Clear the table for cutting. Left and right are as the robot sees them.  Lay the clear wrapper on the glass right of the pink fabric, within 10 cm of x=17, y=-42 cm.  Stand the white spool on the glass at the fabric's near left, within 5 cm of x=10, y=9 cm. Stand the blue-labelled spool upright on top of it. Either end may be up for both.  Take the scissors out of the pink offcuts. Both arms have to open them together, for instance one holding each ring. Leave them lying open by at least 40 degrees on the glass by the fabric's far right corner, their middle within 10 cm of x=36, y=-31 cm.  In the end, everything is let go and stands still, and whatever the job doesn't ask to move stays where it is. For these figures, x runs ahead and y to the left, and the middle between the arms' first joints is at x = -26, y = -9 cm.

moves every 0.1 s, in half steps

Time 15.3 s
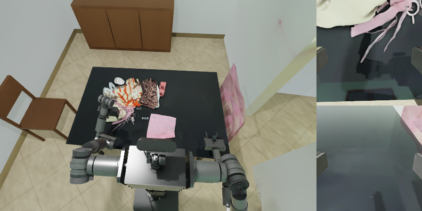C559 R610825377508538592600498492080e608797226 L401822408503600500600497492080e390798351

L521506508502506501500e510500503
R505496504 L578522525504518501500e536500506
R505494504 L639536537506532500500e560498509
R504496501 L671538535508540500500e574496511
R504496501 L664530525510538501500e572496509
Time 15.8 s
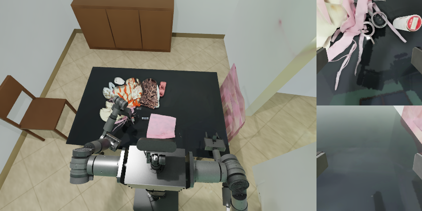C559 R610825377508538592600498492080e608796226 L425829415503600504596499472080e399798353

R503496503 L616520511508526500500e551496504
L548506499502510501500e523498500
L511500497
L502500499
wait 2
L504522501e502506492
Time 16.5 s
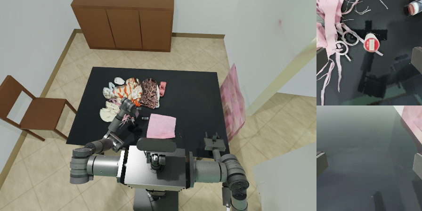C559 R609825377508538592600498492080e608797226 L440831417504600508592500461080e405798353

L507562504e498518479
L506570500e497520474
L500538494e498510485
L499510496
hold
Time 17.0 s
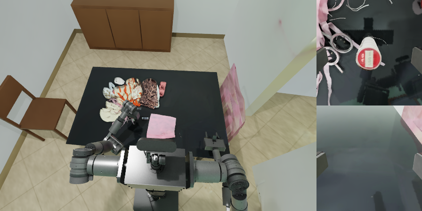C559 R609825377508538592600498492080e608797226 L441842417504600507592500461080e405801349

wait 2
L499508502500498500495
L501514504500498500495
L499514502500500500494
L498510499500500500494e482498503
L498508499499500502494e479498506
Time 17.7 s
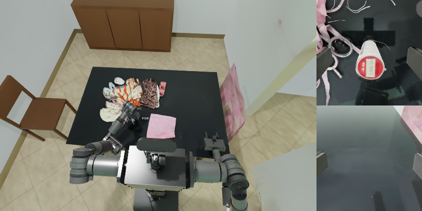C559 R609825377508538592600498492080e608797226 L441844418503600508592500461070e404801349

L496506501499500502494
L500504500500500500494
L500500500500500500494
L500500500500500500494
L500500500500500500494
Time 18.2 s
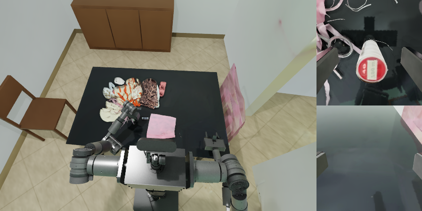C559 R609825377508538592600498492080e608797226 L440845418503600508592500461058e402801350

L498500499500500500494
L500500500500500500494
L500500500500500500494
L500500500500500500494
L500500500500500500494
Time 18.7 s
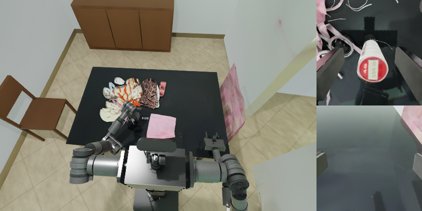C559 R609825377508538592600498492080e608797226 L440845418503600508592500461047e402801350

L500500500500500500494
L500500500500500500494
L500500500500500500494
L500500500500500500494
L500500500500500500494
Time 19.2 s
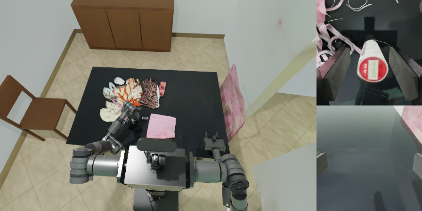C559 R609825377508538592600498492080e608797226 L440845418503600508592500461036e402801350

L500500500500500500494
L500500500500500500494
L500500500500500500494
L500500500500500500494
L500500500500500500494
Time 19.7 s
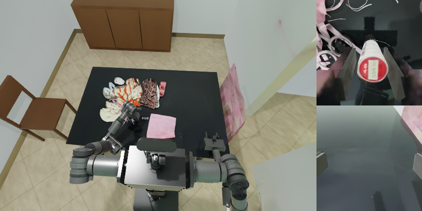C559 R609825377508538592600498492080e608797226 L440845418503600508592500461024e402801350

L500500500500500500494
L500500500500500500494
L500500500500500500494
L500500500500500500494
L500500500500500500495
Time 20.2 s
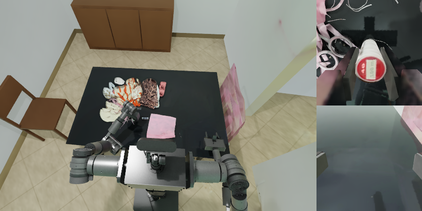C559 R609825377508538592600498492080e608797226 L440845418503600508592500461019e402801350

L500500500500500500495
L500488500500500500507
L500476500
L499484502
L501482502
L500476500e487490515
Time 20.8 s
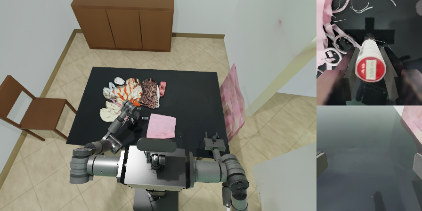C559 R610825377508538592600498492080e608797226 L440842418502600507592501461019e403800351

L501472502e487488517
L497482503
L499494502
hold
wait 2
L510504480e508510486
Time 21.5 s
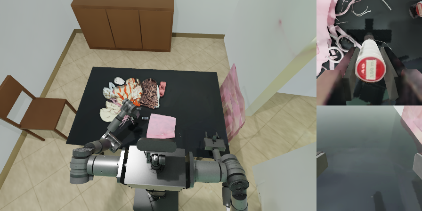C559 R610825377508538592600498492080e608797226 L441838418503600508592500461019e402799351

L534512427501504504500e527534452
L557514371501506504500e548554416
L567508342499502498500e557560392
L559500348498498493500e554550393
L539496395498498493500e537530423
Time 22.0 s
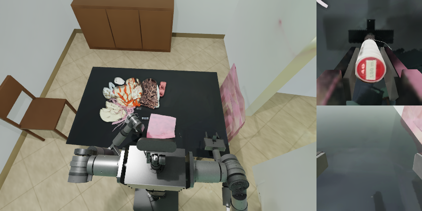C559 R610825377508538592600498492080e608797226 L452838386502600509592501461019e412810333

L519500456e518510468
L507502490
hold
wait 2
L500512500
L499524502
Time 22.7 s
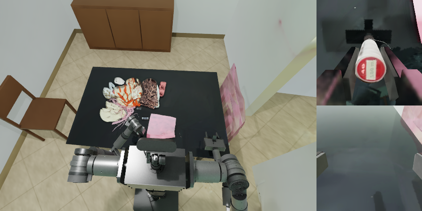C559 R610825377508538592600498492080e608797226 L454839383504600508592500461019e413811328

L498528499e470504504
L497526497e464502508
L494516500
L496512501
L498508499
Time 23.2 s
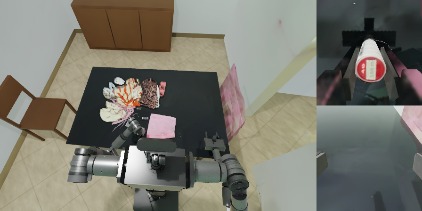C559 R610825377508538592600498492080e608797226 L454844383503600508592500461019e408812328

L498506499e482498511
Le484496512
L496502501
L500500500499500502516
L500500500499500502516
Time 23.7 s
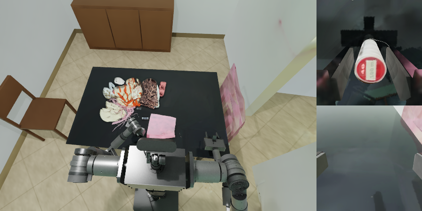C559 R610825377508538592600498492080e608797226 L454845383503600508592500461033e406812329

L500500500500500500505
hold
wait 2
L500488500
L500476500
L502472501
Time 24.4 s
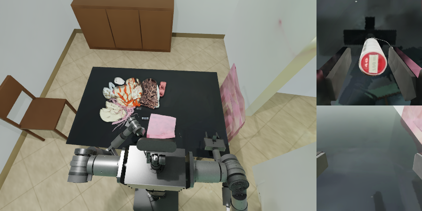C559 R610825377508538592600498492080e608797226 L453842383502600508592501462035e407811331

L504470501e495490524
L501470502e492488529
L496482505
L501482502500500500495
L500476500500500500495
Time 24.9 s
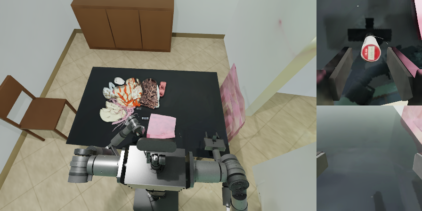C559 R610825377508538592600498492080e608797226 L454836383502600507592501461032e407809336

L501472502501500498494e495488526
L502470501501500498494e492486529
L497470503502502501495
L501472504
L501476502
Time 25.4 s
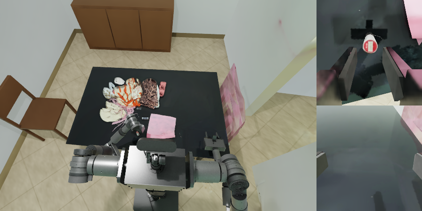C559 R610825377508538592600498492080e608797226 L454829383503600508592500461024e407807340

L502486501e493492517
L502496501e488494513
L497500503
hold
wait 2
L497506512502492501500e496502499
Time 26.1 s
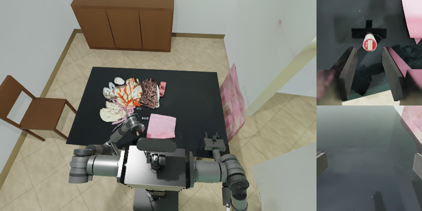C559 R610825377508538592600498492080e608797226 L454828383503600507592500461024e407806342

L490522543511474499500e484506491
L473540579523456499500e468512480
L447552610534444499500e456518473
L423552628542440500500e447518466
L401542632549444504500e444516465
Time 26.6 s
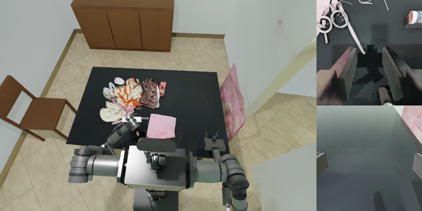C559 R610825377508538592600498492080e608797226 L442837412495592539600502508024e397809337

L394530619548456506500e446514465
L400516598543468509500e451510467
L422508569535480508500e462506474
L453502538521490506500e475504484
L482504511505496504500e491502495
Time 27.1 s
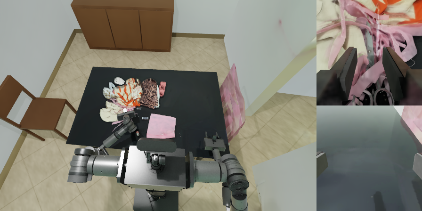C559 R610825377508538592600498492080e608797226 L424839432480575563595500531024e388811331

L496502501
hold
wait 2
L502516501e502502494
L506544502500496500500e507506490
L506550500500494500500e512506489
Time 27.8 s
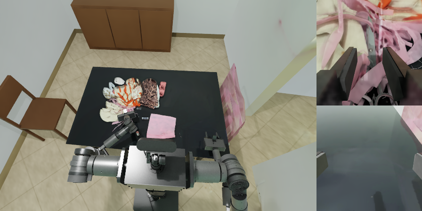C559 R610825377508538592600498492080e608797226 L424845433478574563594500533024e388811330

L505526497e508504494
L502506499
hold
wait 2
L502512499
L504524499
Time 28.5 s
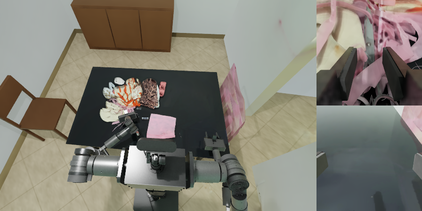C559 R610825377508538592600498492080e608797226 L424848433477574563594500534024e389812329

L504520499
L501514498
L501512498
L501510498
L500508500
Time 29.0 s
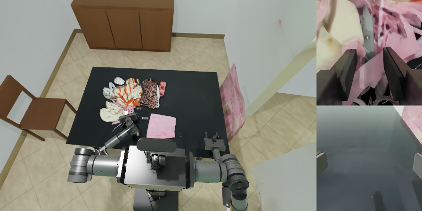C559 R610825377508538592600498492080e608797226 L425851433477574563594500534023e389812328

L500504500
hold
L500502500498500499495
L500502500498500499495
L500500500500500500492
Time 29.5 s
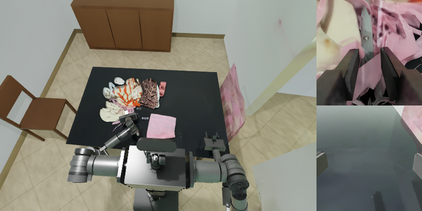C559 R610825377508538592600498492080e608797226 L425851433478574563594499534017e389812328

L498500499500500500492
L498502499500500500493
L500500500500500500494
L501500498500500500494
L500500500500500500495
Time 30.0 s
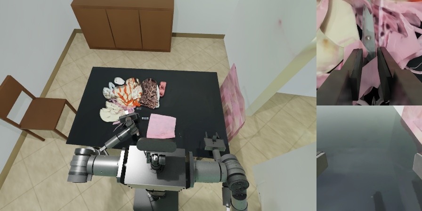C559 R610825377508538592600498492080e608797226 L425851433478574564594499533013e389812328

L500500500500500500506
L500492500
L500484500
L505484491
L508486481
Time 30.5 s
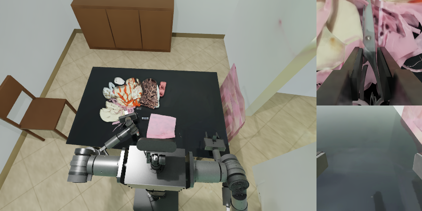C559 R610825377508538592600498492080e608797226 L425850431477575563594500534013e389812328

L511486476499500498500
L511486476
L511486478
L511488476
L511488476498502499500
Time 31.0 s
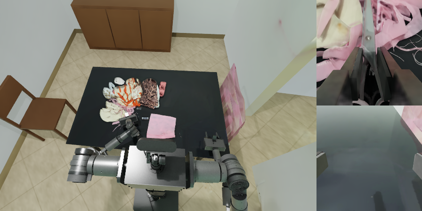C559 R610825377508538592600498492080e608797226 L427847425478575562594500534013e390814325

L509492482
L508486488
L506480485
L508476486502500501500
L509476484
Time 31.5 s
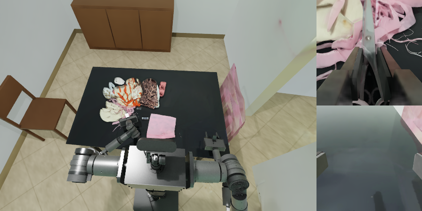C559 R610825377508538592600498492080e608797226 L429842420478575562594500533013e392814324

L509478484502500499500
L508480486
L509478496
L511474505
L512472508
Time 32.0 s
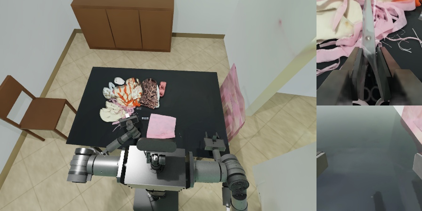C559 R610825377508538592600498492080e608797226 L431837418478575562594500534013e394814324

L514472510e527498508
L514472510e529498508
L513478506
L510476507
L510474509
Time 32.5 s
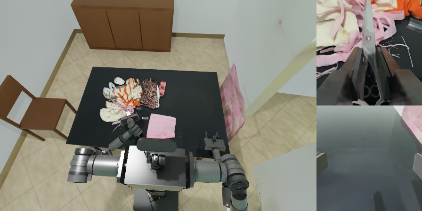C559 R610825377508538592600498492080e608797226 L433831419478575562594500534013e399813327

L512472510
L514472510
L514472510
L510476507
L507486504
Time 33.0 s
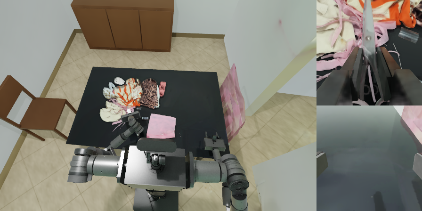C559 R610825377508538592600498492080e608797226 L436825422478575562594500534013e403811331

L503494503
hold
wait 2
L513502506500504500500e501498502
L545508524499516502500e508494515
L586516542498532506500e516486530
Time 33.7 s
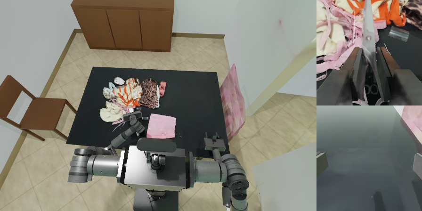C559 R610825377508538592600498492080e608797226 L443826425483575564597501525013e405810334

L622524554496544507500e524476545
L652530559496552505500e529468557
L669532558496558505500e533460564
L672538552494562505500e540452570
L669536548495560503500e542444571
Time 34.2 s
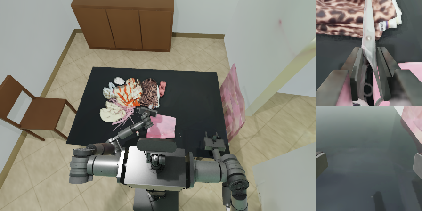C559 R610825377508538592600498492080e608797226 L486837439514579560595505471013e413800349

L655532539496554501500e542438569
L640524535497548497500e542436564
L615516536499540496500e539436557
L591508537502532494500e535438550
L568498537504524495500e532442541
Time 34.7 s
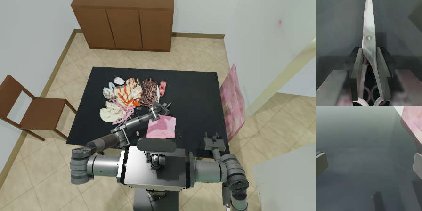C559 R610825377508538592600498492080e608797226 L517843446538579548578501437013e423786363

L549492533504518495500e526450533
L533492529504512495500e520462523
L517492520502506499500e513476514
L506496508e507490506
L501496502
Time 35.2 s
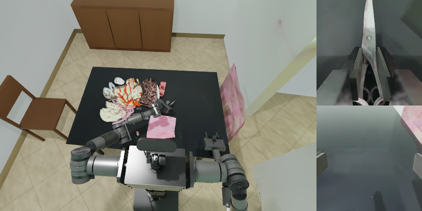C559 R610825377508538592600498492080e608797226 L525842452545577546571500429013e427778368

hold
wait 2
R496498505500500500495 L500512500
R494492513500500500495 L500524500
R493488517500500500492 L500530500
R492488519502500501492 L500530500e516516480
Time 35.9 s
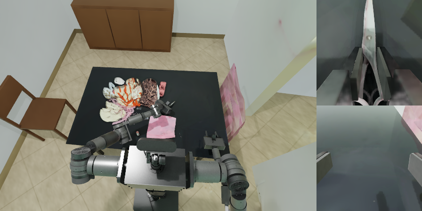C559 R608823380508538592600498492070e606799229 L525846453545576546571501429013e428778367

R492488519502500501492 L501528498e517518478
R494492513500500500492 L506522493499498498500
R491490516500500500492e474516517 L503514497
R490488520500500500492e468520524 L501510498
R489484524501502502492 L500506500
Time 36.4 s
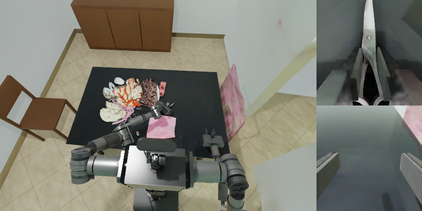C559 R606821384508539592600498492054e601803234 L525851452545576546571500430013e431780365

R489484524502500501492 L500506500
R489484524502500501492 L500504500
R489486524500500500492 L500504500
R489484524500500500492
R489484522502500501492 L501502498
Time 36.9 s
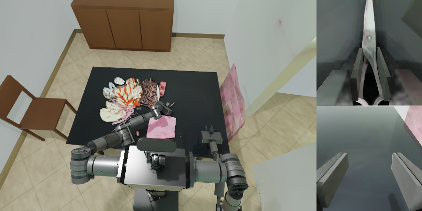C559 R604818390508538592600498492038e597807241 L526851453546576546571500429013e431780364

R489484524502500501492 L499502498498500499514
R489486524500500500492e468516532 L498502499498500499511
R489482524500500500492e465514534
R489484522501502502492
R494490515502500501492
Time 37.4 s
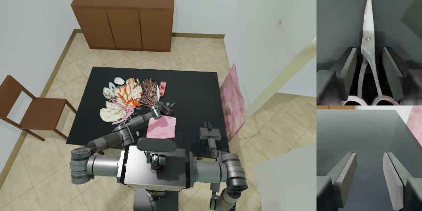C559 R601814395508538592600498492024e591810248 L526851453546576546571499429024e431780364

R494492513500500500492 L500494500
R494490515500500500492 L500490500
R491488516 L500488500
R494490515 L500490500
R494492515 L499492502
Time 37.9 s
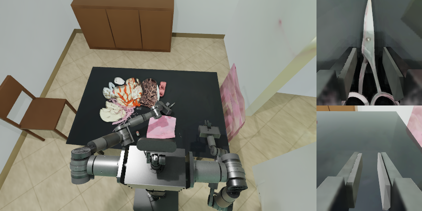C559 R599812399508538592600498492014e588812254 L525850452546576546571500430024e431780365

R492492512e477504516 L499492502
R493494508e476502512 L500492500
R496494507 L500494500500500500495
R498496508 L498496499500500500495
R497494510 L498496499500500500493
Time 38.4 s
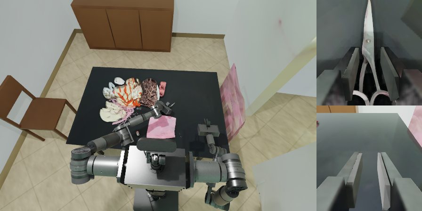C559 R598810401508538592600498492014e585813257 L525848452546576546571500429018e430780365

R496494507 L498496499500500500494
R496496507 L498496499
R496498505 L498496499
R498496506
R498496506e483500508 L500498500
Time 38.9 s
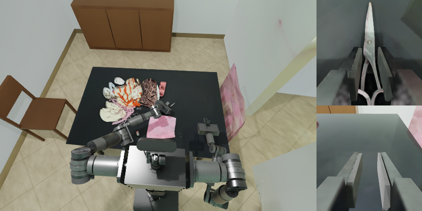C559 R597809403508538592600498492014e583813259 L525847452546576546571500429014e429781365

R496496505e481500507 L500498500
R497498503 L500496500
R499498504
R499498504 L498498499
R496498505
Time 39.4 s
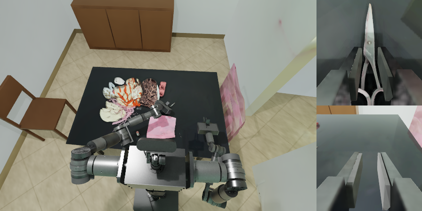C559 R597809404508538592600498492014e581814261 L525846452546576546571500429014e429781365

R496498505 L498498499
R499496504
R499496504 L500498500
R499498504e484498506 L500498500
R497498503e484498506 L498498499
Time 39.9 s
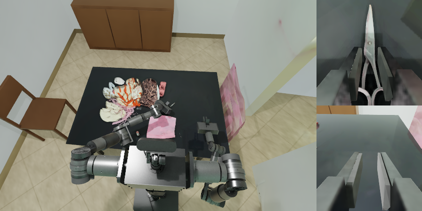C559 R596808405508538592600497492014e579814262 L525846452546576546571500429014e428781365

hold
hold
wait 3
L491498504502500499500e483506501
L470494504507504496500e441514510
L446500493510512495500e397518518
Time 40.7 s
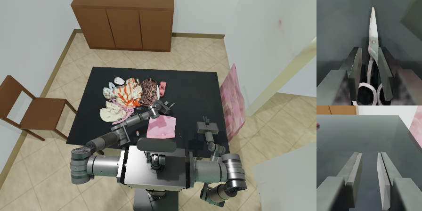C559 R596808405508538592600498492014e579814263 L523844452548574547570500429014e424782366

L432514470510516495500e372516517
L429528452503514497500e378510510
L446528457500512500500e415504504
L473514484e466500503
L490506497
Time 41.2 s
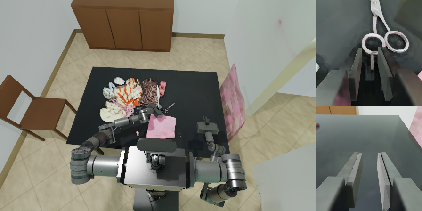C559 R596808405508538592600498492014e579814263 L510848444555571544562500422014e400784369

hold
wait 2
R494504507500498500500e500502506
R473518521496492501500e502504521
R445536540493484502500e504510543
R416544559491474504500e505512562
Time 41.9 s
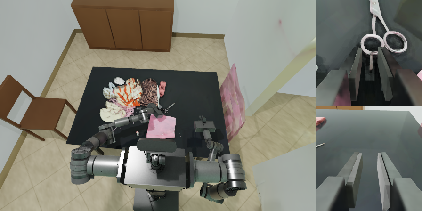C559 R587814411499542591600499501014e579815269 L510848444555571544562500421014e400784369

R392554570487466502500e506512581
R373554577487460502500e507508596
R359552577487456500500e508504607
R352548571488452497500e511498614
R350544564487448494500e510490622
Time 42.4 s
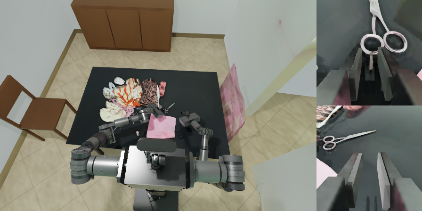C559 R550830428464554576591501542013e581816294 L510848444555571544562500421014e400784369

R363540554488448492500e510480624
R377528543491450489500e511474620
R396526534491452487500e512466614
R417520526491456487500e510462607
R440516520491462487500e510460595
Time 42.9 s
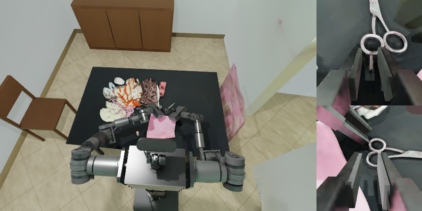C559 R523839435442564550566500575013e583809321 L510848444555571544562500421014e400784369

R460514517493468490500e510460580
R477506516496476491500e508464565
R486502511498482493500e505472545
R494502507497490495500e502482528
R498500506e501492511
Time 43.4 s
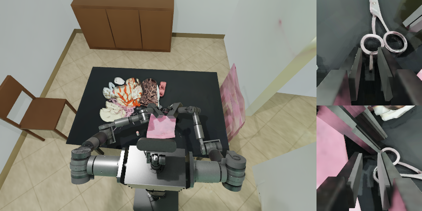C559 R516842438438571534548499588013e585802336 L510848444555571544562500421014e400784369

hold
hold
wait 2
R501510502e501502498
R502532507e499502498
R503538505e499502496
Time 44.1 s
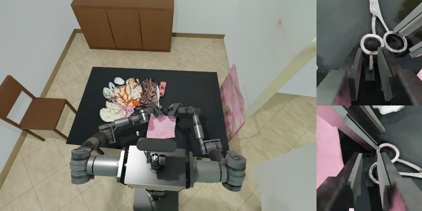C559 R517846439439571534548499588013e585801336 L510848444555571544562500421014e400784368

R502520501e499502496
R501506498
hold
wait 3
R499504502 L502504501
R499508502501502502500 L502506499
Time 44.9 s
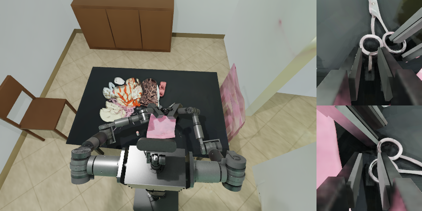C559 R517848439439571535548499588013e585801336 L510848444556571544562500421014e400785368

R500508500 L501508498
R502510499 L502508499e521530473
R502508501 L502508501e525536466
R500506500 L505506497
R500506500 L503506497
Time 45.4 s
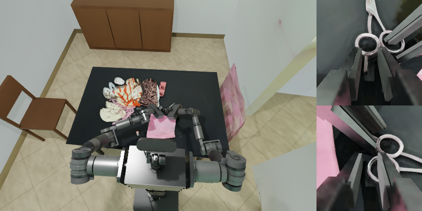C559 R517850439438570535549499587013e585802335 L511850443556570543562499421014e403790363

R500506500 L500506500e519522476
L500504500e525526470
R500504500 L506504495
R500504500 L503506497
hold
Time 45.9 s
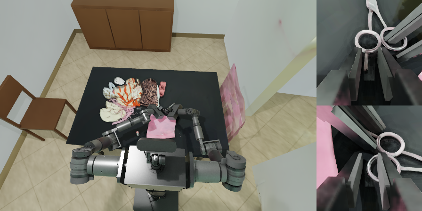C559 R517851439438570535549499587013e585802335 L511851443556571543562499421014e406793360

Le514508489
R500502500500500500495 L500500500499500502495e514508489
R500502500500500500495 L502500499498500499495
R500500500500500500495 L502500499500500500495
R500500500500500500495 L499500502500500500495
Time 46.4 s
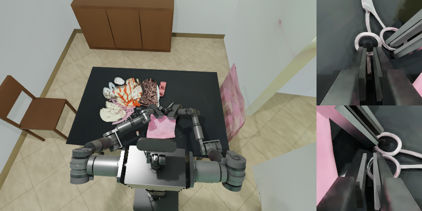C559 R517851439438570535549499587005e585802335 L511851443556571544562500421005e407794358

R500500500500500500495 L500500500500500500495
R500500500500500500495
hold
R500500500500500500507
hold
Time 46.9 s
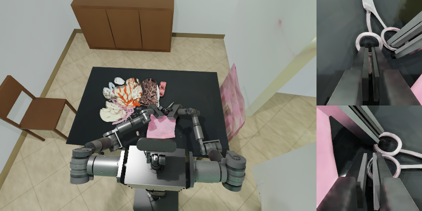C559 R517851439438570535549499587005e585802335 L511851444556571544562500421002e407794358

R500492500 L500492500500500500507
R500484500 L500482500
R500490500 L500488500
Le508504494
Le508504494
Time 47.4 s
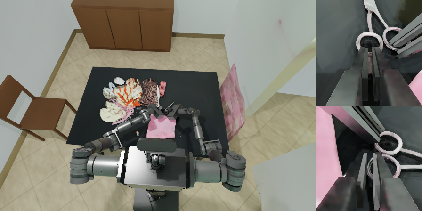C559 R516849439438570535549500587005e585802335 L511850443555571543562500421003e407794358

hold
hold
hold
R511500497500494500500 L508500502500504500500
R523498494500488500500 L513500504500506500500
R530500496500488500500 L515498504500508500500
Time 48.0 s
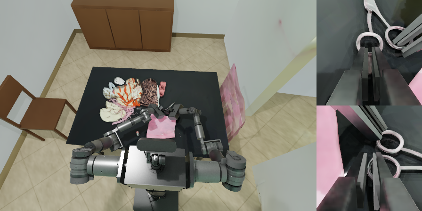C559 R519850438436570531543499590005e587801337 L513850443557571541559499420003e409793359

R530500496500488500500 L515498504500508500500
R530500496501488498500 L513498506501506502500e521496500
R526500497500490500500 L513498504502506501500e522500496
R526498495500490500500 L517500499499506498500
R529500494500488500500 L516500501498506499500
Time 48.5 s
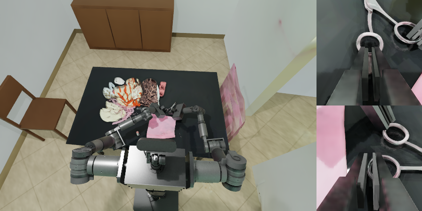C559 R525849436433570524533499594004e591800339 L516850444559571538555499416003e412792360

R529500494500488500500 L516498503500506500500
R530500496500488500500 L516498501502506501500
R528500496500488500500 L515498500502506501500
R526498495498490499500 L515498500500506500500
R527498493500490500500 L515498500500506500500
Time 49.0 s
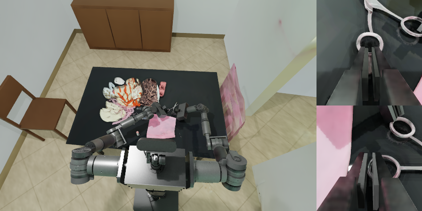C559 R533849434430570515521499598004e596796343 L520850444561571534549500413003e415788363

R529498494500488500500 L515498500500506500500
R529500492501488498500 L515500498500508500500
R528498491501488498500 L515498498500508500500
R528500491500488500500 L515498498500506500500e520492502
R529500494500488500500 L515498498500506500500e521492500
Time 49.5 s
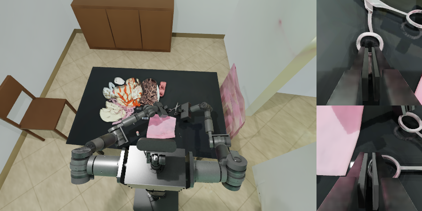C559 R540849431429570507509499600004e600793347 L524850443563571530543500410003e418785365

R518500497 L511500497
R516498496500494500500 L511498497500504500500
R522500490500490500500 L514500494500506500500
R526500489500490500500 L516500494500506500500
R526500489500490500500 L514500494502506501500
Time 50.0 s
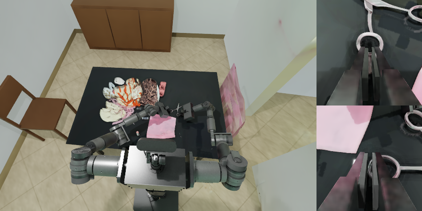C559 R545849429429570501501499600004e603791349 L527850442565571527539499408003e421783366

R528502489500488500500 L515500492502506501500
R526502489500488500500 L515502492500506500500
R519500493500494500500 L512502495
R508498500500498500514 L504500499500502500514
R502498501500500500510 L500500500500500500511
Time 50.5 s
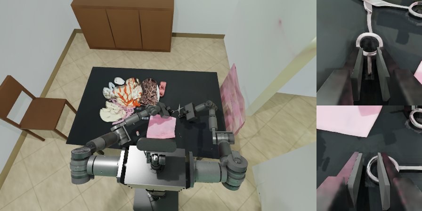C559 R550849427429570496493499600014e605789351 L530851440566571525535500406013e423782366

hold
hold
hold
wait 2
R500488500 L500490500
R500478500 L500480500
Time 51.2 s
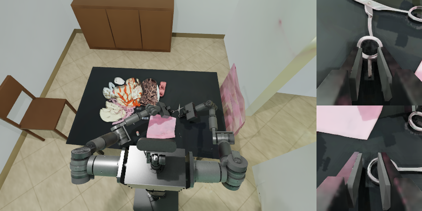C559 R550848426429570496493499600014e605789351 L531849440566571525536499407014e423782366

R501474502 L502476501
R500472500 L500478500
R500482500 L500484500
R510486501500498500540 L498490501500500500540
R519484499500500500540 L496488501500500500540
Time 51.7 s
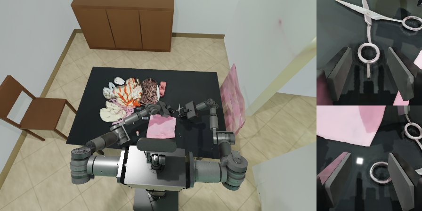C559 R551842426429570495493499600044e607788351 L530845440566571525536499407043e422782367

R522480502500500500540 L496484499500500500526
R523482500500500500526 L496486499500500500506
R521482500500500500511 L496486501
R521482500 L496486499
R523482500 L496486499
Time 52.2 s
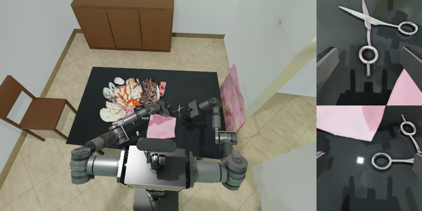C559 R557838426429570495492500600079e610788351 L530841440566571525536499407059e420782367

R523480500 L496486499
R515488500 L496490501
R510484501 L496490501
R510476501 L496488499
R512474501 L496486499
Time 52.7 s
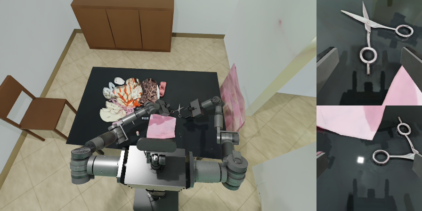C559 R560833426429570495492500600079e612787351 L529838439566571525536499407059e418782368

R512474501 L496486499
R510474501 L496486499
R510474501e498498501 L496486501
R510472501e498498501 L496486501
R508472502 L496484499
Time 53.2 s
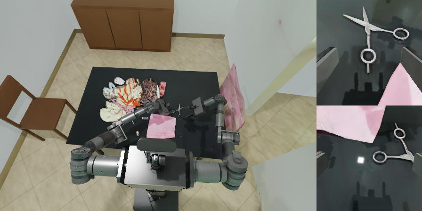C559 R563826425429570495492500600079e613785352 L528834439566571525536499407059e417782368

R506484502 L498490499
R504494501
hold
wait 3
L496502501499498502500e500500500
L480508505497494503500e495504496
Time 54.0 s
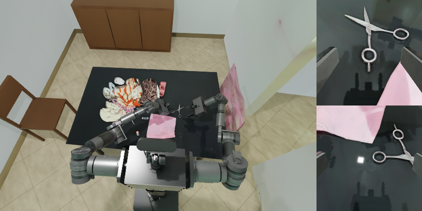C559 R564824426429570495492500600079e614785352 L527833439565572525537499407059e416782368

L462514510492486506500e490512493
L441518516490476507500e484516489
L425524520489468509500e479522486
L408528523488462511500e476526483
L395524525488458511500e475528480
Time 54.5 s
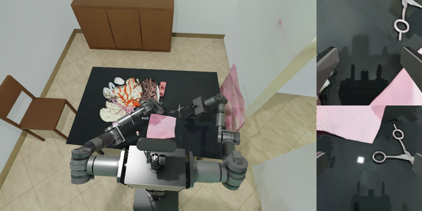C559 R564824426429570495492500600079e614785352 L510838444552579533559495419059e411786366

L379522529488452511500e473528478
L375516528491446510500e472528475
L370512524495444509500e472528475
L371506521498446508500e472526475
L375502515498448506500e474524476
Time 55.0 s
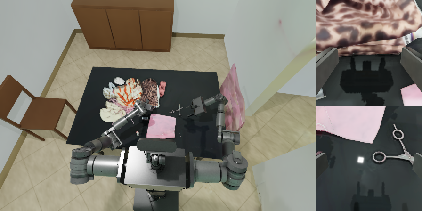C559 R564824426429570495492500600079e614785352 L472841452521585548593498464059e404794359

L386498512501454504500e477520479
L407496506501462502500e480516482
L430496503502470501500e486512485
L460498501502482501500e490508491
L485502500e497504497
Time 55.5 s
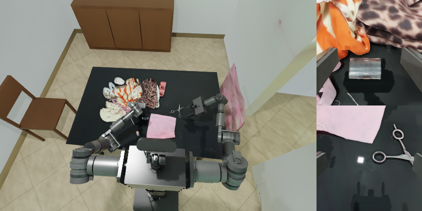C559 R564824426429570495492500600079e614785352 L454840453505585553600500491059e400797356

hold
hold
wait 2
L494512498491500502500e507494506
L488536490474502505500e526478524
L491548481460504503500e540466535
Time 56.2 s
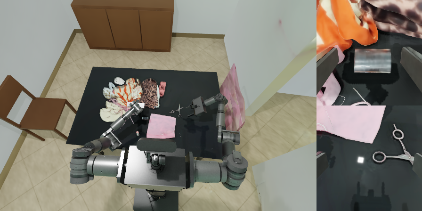C559 R564824426429570495492500600079e614785352 L451844452503590544600501491059e402795357

L501530484468502501500e537468530
L506508495487500500500e519484514
L506498502
hold
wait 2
L504508499
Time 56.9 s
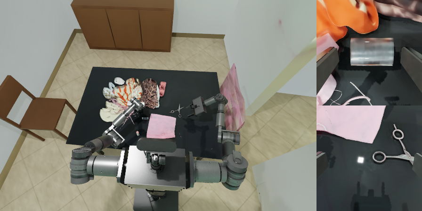C559 R564824426429570495492500600079e614785352 L451848449503595531599501490059e407791361

L506518500
L502516499
L500510500
L500508500e485494508
L501506498e483494510
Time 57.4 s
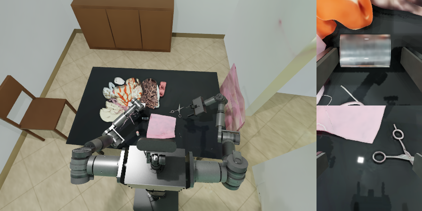C559 R564824426429570495492500600079e614785352 L453852449503595530599500489059e406791361

L494508500
L498504501
hold
L500500500499498498495
L500500500499498498495
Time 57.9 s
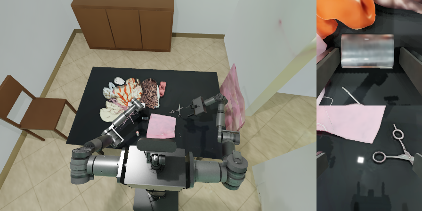C559 R564824426429570495492500600079e614785352 L452852449503595530599500490056e405791361

L498500501500500500495
L500500500500500500495
L500500500500500500495
L500500500500500500495
L500500500500500500495
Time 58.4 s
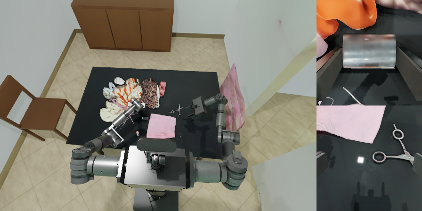C559 R564824426429570495492500600079e614785352 L452852449503595530599500490047e405791361

L500500500500500500495
L500500500500500500495
L500500500500500500495
L500500500500500500495
L503490497500500500508
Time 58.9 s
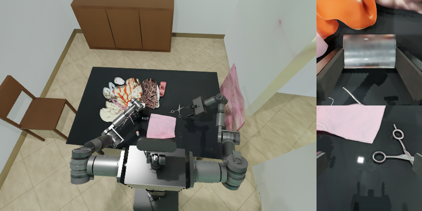C559 R564824426429570495492500600079e614785352 L452852449503595530599500490045e405791362

L506478493
L508474494
L510472495e491490510
L510472495e490490512
L502480499
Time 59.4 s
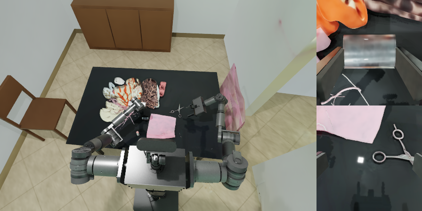C559 R564824426429570495492500600079e614785352 L454846448503595530599500490045e404790363

L502492499
hold
hold
hold
L537494488503512497500e510506495
L628476454511540491500e534520477
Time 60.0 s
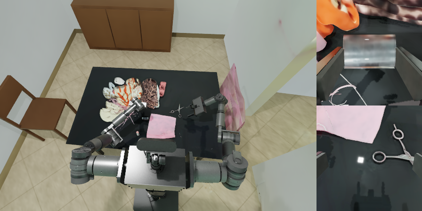C559 R564824426429570495492500600079e614785352 L460843446507594532598499482045e406790362

L721450406518568482500e560532457
L762422366524582474500e575538445
L732410362525572472500e568534445
L649432398516544480500e547520462
L559472455505516491500e522508483
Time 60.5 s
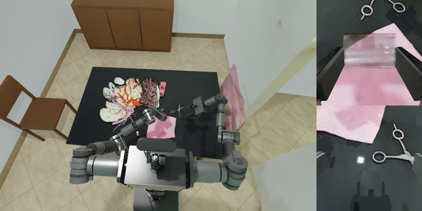C559 R564824426429570495492500600079e614785352 L512826419544583535572491431045e420797351

L512496489
hold
hold
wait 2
L509502498502504501500e502500499
L534512491503510497500e508502494
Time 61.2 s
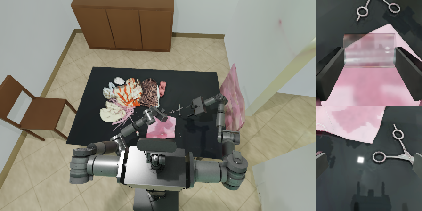C559 R564824426429570495492500600079e614785352 L514826418545582534570491429045e421798350

L568522480507516492500e515506486
L595534467510524488500e521508479
L612540453510528486500e526510474
L619542443511530484500e532510470
L624540434514530481500e533510466
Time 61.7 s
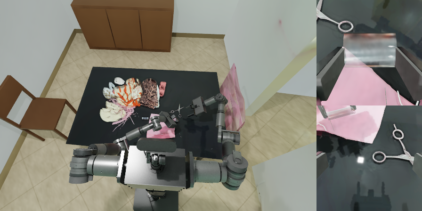C559 R564824426429570495492500600079e614785352 L542835408563571530549492413045e427800345

L619536429516528480500e533510466
L607532425516528482500e532506468
L596522430513524483500e531504472
L578514440511518484500e526502476
L556510452510512488500e518502480
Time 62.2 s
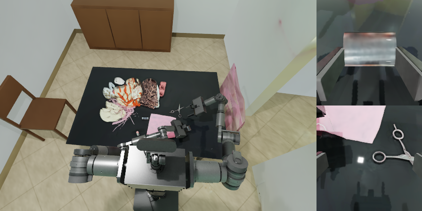C559 R564824426429570495492500600079e614785352 L567840391580555523528499404045e434801338

L531506472506508493500e510502488
L512502489e506500495
hold
hold
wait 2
L501512498
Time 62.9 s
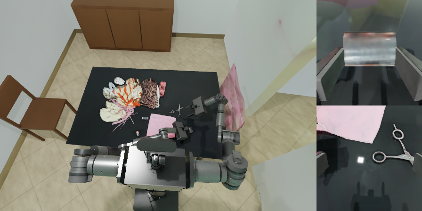C559 R564824426429570495492500600079e614785352 L570841389582553522526500403045e436801336

L501522498
L498526499
L500524500
L500522500
L501516498
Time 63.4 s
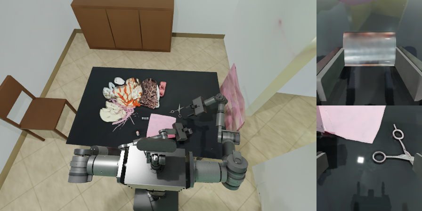C559 R564824426429570495492500600079e614785352 L570847389582553522526500403045e436802336

L500514500
L500514500
L498508499
L500504500
L500504500
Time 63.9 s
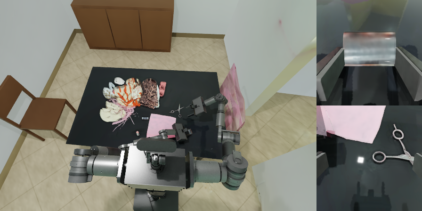C559 R564824426429570495492500600079e614785352 L570849388582553522525500403045e436802335

L500502500500500500515
L500500500500500500515
hold
hold
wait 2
L500488500
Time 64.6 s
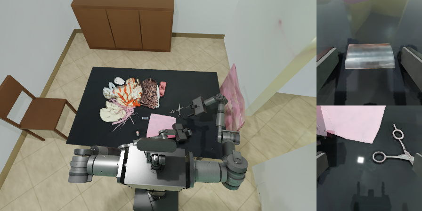C559 R564824426429570495492500600079e614785352 L570850388582553522526500403060e436802335

L500476500
L500472500
L500480500
L500486500500500500495
L499490502500500500495
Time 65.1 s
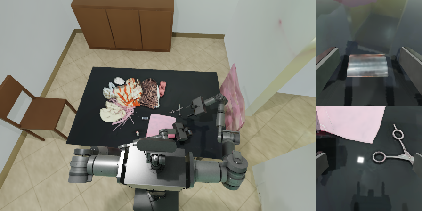C559 R564824426429570495492500600079e614785352 L571844388582553521526499403056e436802335

L499494502500500500495
L500500500500498500495
L500500500500498500495e505502491
L500500500500500500495
L500498500500500500495
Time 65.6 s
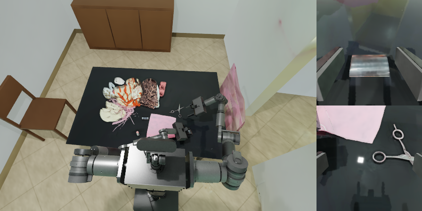C559 R564824426429570495492500600079e614785352 L570844388582553522526500403047e436802335

L500500500500500500495
L500500500500500500495
L500500500500500500495
L500500500500500500495
L500500500500500500495
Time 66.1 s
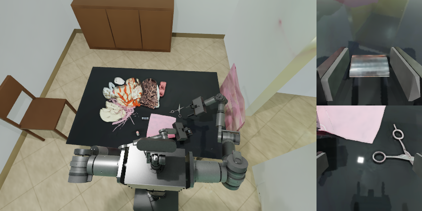C559 R564824426429570495492500600079e614785352 L570844388582553522526500403038e436802335

hold
hold
hold
L485500508498500501500e489500509
L447500530496498507500e464502525
L402496557495498511500e433504543
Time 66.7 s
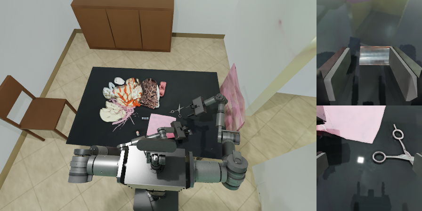C559 R564824426429570495492500600079e614785352 L566844390580556521526498404036e433802337

L367482569494500515500e406500558
L344464569495502517500e389490565
L339450557497506518500e385482566
L352444542500508515500e391476558
L381446528503508511500e412474545
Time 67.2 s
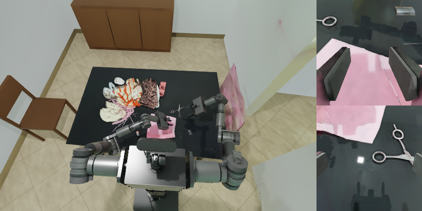C559 R564824426429570495492500600079e614785352 L526833404572568513522496403036e406799352

L423466515502506509500e444480527
L470486510e478492510
L492498506
hold
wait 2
L489508503e492500500
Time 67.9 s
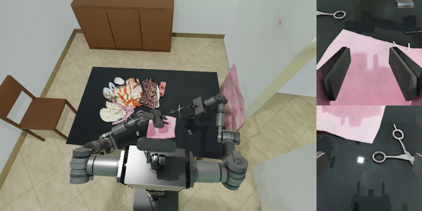C559 R564824426429570495492500600079e614785352 L519830405570570512520497402036e398797356

L459526511499506504500e468496503
L418546524498512508500e440488512
L385552537498512508500e414480515
L361548547500512506500e399472512
L349534552501510502500e393464510
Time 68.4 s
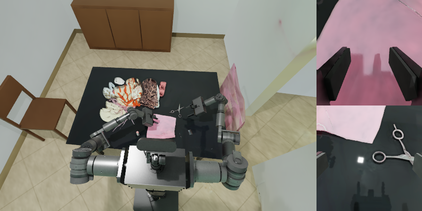C559 R564824426429570495492500600079e614785352 L494840411568573502507497400036e382792358

L351518554502506501500e396460507
L366504552502504499500e410460503
L395494544503502497500e431466501
L435492531e456478500
L471496512e482490499
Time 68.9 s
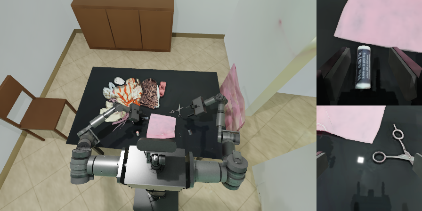C559 R564824426429570495492500600079e614785352 L468840421570571502504499400036e364784359

L493500504
hold
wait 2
L503516503502502499500e507506498
L507544510e521512500
L508550509e527512502
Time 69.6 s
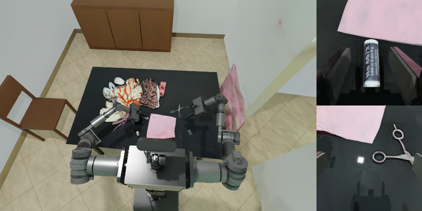C559 R564824426429570495492500600079e614785352 L468845424570571502503501400036e365785359

L506526502e516506503
L502506499
hold
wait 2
L501512496
L504520493
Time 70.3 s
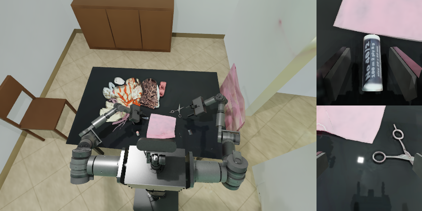C559 R564824426429570495492500600079e614785352 L469847423570571502503500400036e367786359

L504516493498500501500
L501510496
L500508500
L500508500
L502506499
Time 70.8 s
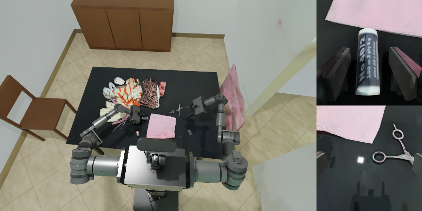C559 R564824426429570495492500600079e614785352 L469850422570571501503499400036e368787358

hold
hold
L498500499500500500495
L498500499500500500495
L500500500500500500494
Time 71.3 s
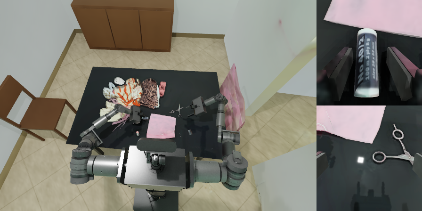C559 R564824426429570495492500600079e614785352 L470851422570571501503499400030e368787358

L500500500500500500494
L500500500500500500494
L500500500500500500494
L500500500500500500494
L500500500500500500494
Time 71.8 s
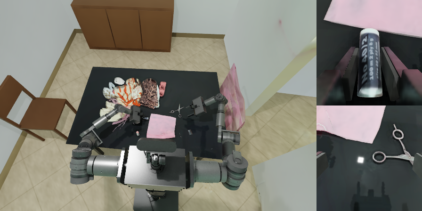C559 R564824426429570495492500600079e614785352 L470851422570571501503499400020e368787358

L500500500500500500494
L500500500500500500494
L500500500500500500495
L500500500500500500507
L500488500
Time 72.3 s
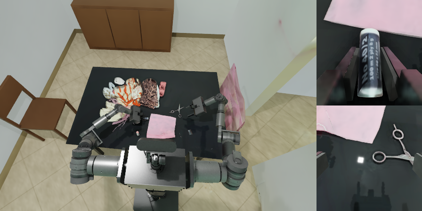C559 R564824426429570495492500600079e614785352 L470851422570571501503499400019e368787358

L500476500
L499472502
L499480502
L499480502
L499474502
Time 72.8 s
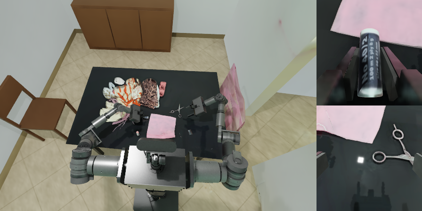C559 R564824426429570495492500600079e614785352 L470845422571571501503499400019e366786359

L499470502
L500478500
L498492501
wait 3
L500500500e500500500
L502498499496498499500e502502499
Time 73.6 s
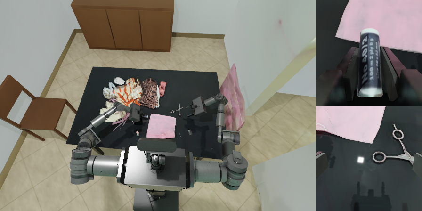C559 R564824426429570495492500600079e614785352 L470841422570571501503499400019e365784360

L504496495492494500500e504504499
L504494493489492501500e505506497
L507492492487490500500e509508496
L509490490484488499500e511508497
L508488488480488498500e513510498
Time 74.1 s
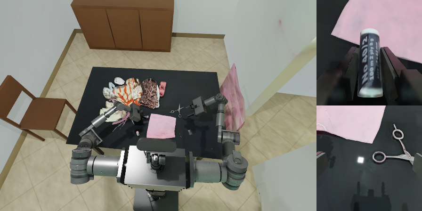C559 R564824426429570495492500600079e614785352 L470840421570572499512488401019e367785359

L508486488477484500500e516512496
L508486486475482501500e516512494
L509484484473482500500e518514495
L508482481470480502500e521514494
L506482481470478504500e521516492
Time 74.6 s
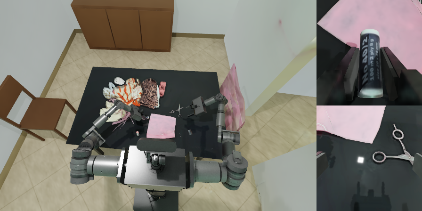C559 R564824426429570495492500600079e614785352 L472835416569572493531461414019e372789358

L506484481468476503500e521516492
L506482481465474504500e524516490
L500484479465474506500e524516490
L502482480465472504500e524518488
L499484477465470506500e525518486
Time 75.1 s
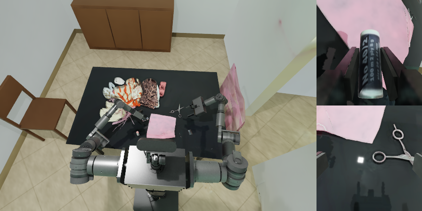C559 R564824426429570495492500600079e614785352 L471831410568572486554438443019e378793356

L497484476462470508500e526516489
L494484477462470510500e530516490
L494486477462470510500e531516488
L495486476462468510500e529516488
L488488476461468512500e529516486
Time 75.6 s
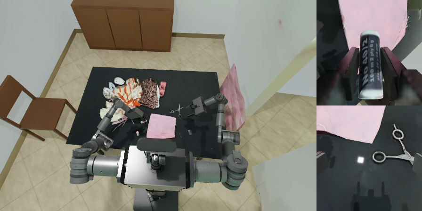C559 R564824426429570495492500600079e614785352 L469828404565573480571432483019e384797353

L488488476464468510500e529516486
L489490474463468512500e529514486
L485492473463470512500e529512486
L485492475463470512500e529512488
L485494475464470515500e529510488
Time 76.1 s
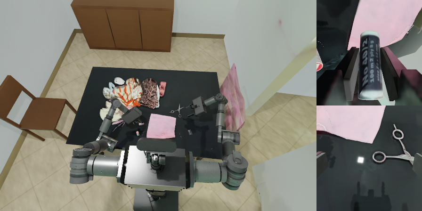C559 R564824426429570495492500600079e614785352 L464825397563573473577444530019e392800349

L486494475467470513500e527510487
L486494475467472513500e525510485
L485496473469474514500e525508486
L486496475471474512500e523508486
L486498477471476512500e523508486
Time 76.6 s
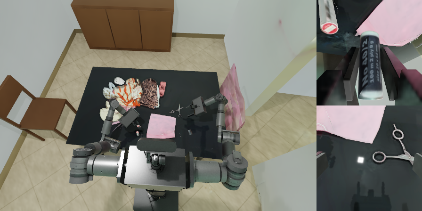C559 R564824426429570495492500600079e614785352 L459824390561572467570470565019e398803346

L488498478474478511500e522506490
L489498480478480510500e520506489
L489500480480484511500e517506490
L492500483483486510500e515504492
L494498486486488506500e512504493
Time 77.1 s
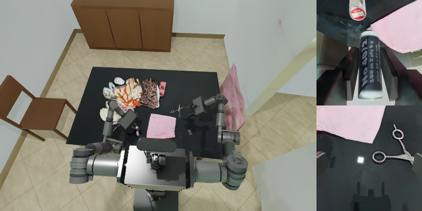C559 R564824426429570495492500600079e614785352 L455824385559571462558495581019e403804343

L495498488488490505500e508502494
L496500493491492504500e506502495
L497500495496496501500e505502497
Le502500499
hold
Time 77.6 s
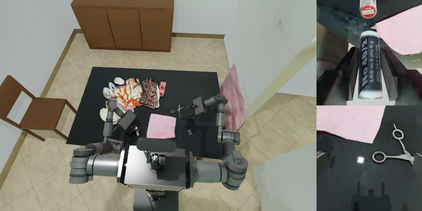C559 R564824426429570495492500600079e614785352 L454824383559570461555500584019e404805342

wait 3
L500512500e497502495
L498536499e491508487
L497540497e490510485
L497522495e494506492
L499506498
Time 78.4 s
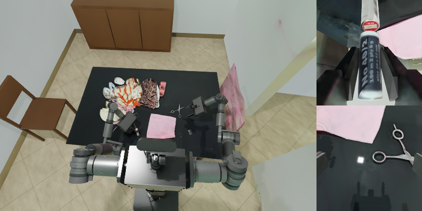C559 R564824426429570495492500600079e614785352 L454829382559570461555500584019e403806340

hold
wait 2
L502506501
L502512501
L500512500e473500500
L500510500e466500503
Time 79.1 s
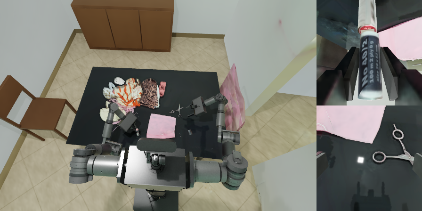C559 R564824426429570495492500600079e614785352 L455831383560571461555500584019e401806340

L494512500
L496508499
hold
hold
L500500500499500502526
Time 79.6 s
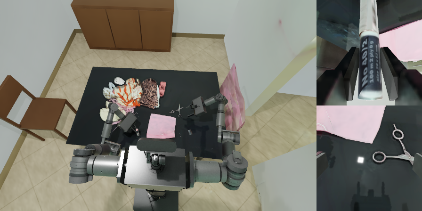C559 R564824426429570495492500600079e614785352 L455832383560570461555500584019e398806340

L500500500499500502526
L500500500500500500509
hold
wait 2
L494492505
L487484509
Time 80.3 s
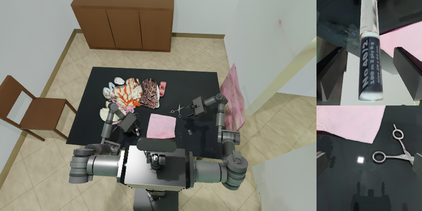C559 R564824426429570495492500600079e614785352 L454833383559571461554500584045e398806340

L482480511e476490518
L483480514e472488519
L480482513
L482482511
L486478511500500500535
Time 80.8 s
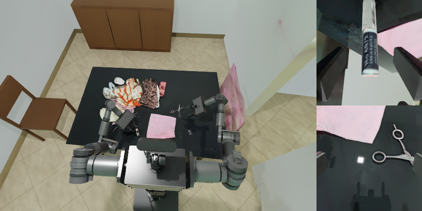C559 R564824426429570495492500600079e614785352 L450827386559571461555501584054e393804344

L491474508500500500535
L491474508502500501515
L491474508e477488516
L492472506e472486517
L488474507
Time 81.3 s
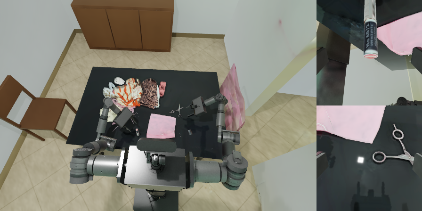C559 R564824426429570495492500600079e614785352 L447820387559571461555501584080e390801348

L490474507
L492476506
L496486505e483490510
L499496502e482494505
L496502501
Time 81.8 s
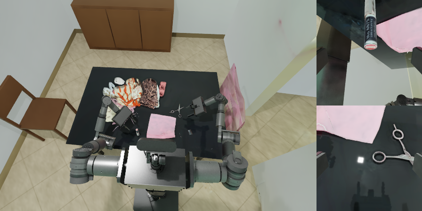C559 R564824426429570495492500600079e614785352 L446816388558571461555501584080e388799350

hold
hold
hold
hold
hold
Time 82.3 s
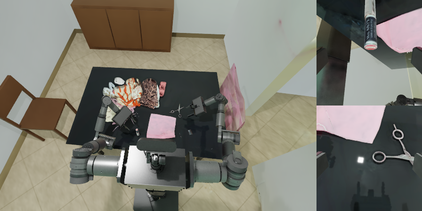C559 R564824426429570495492500600079e614785352 L446816388558571461555501584080e387799350

hold
hold
hold
hold
hold
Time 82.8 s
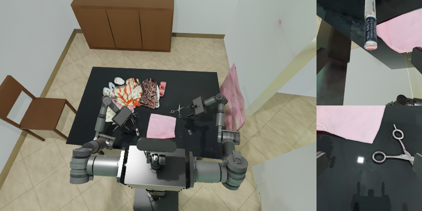C559 R564824426429570495492500600079e614785352 L446816388558571461555501584080e387799350

hold
hold
hold
hold
hold
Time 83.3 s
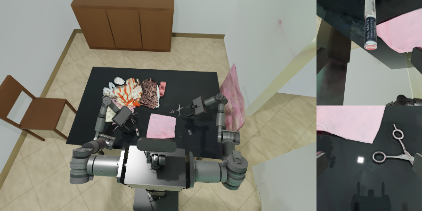C559 R564824426429570495492500600079e614785352 L446816388558571461555501584080e387799350

done
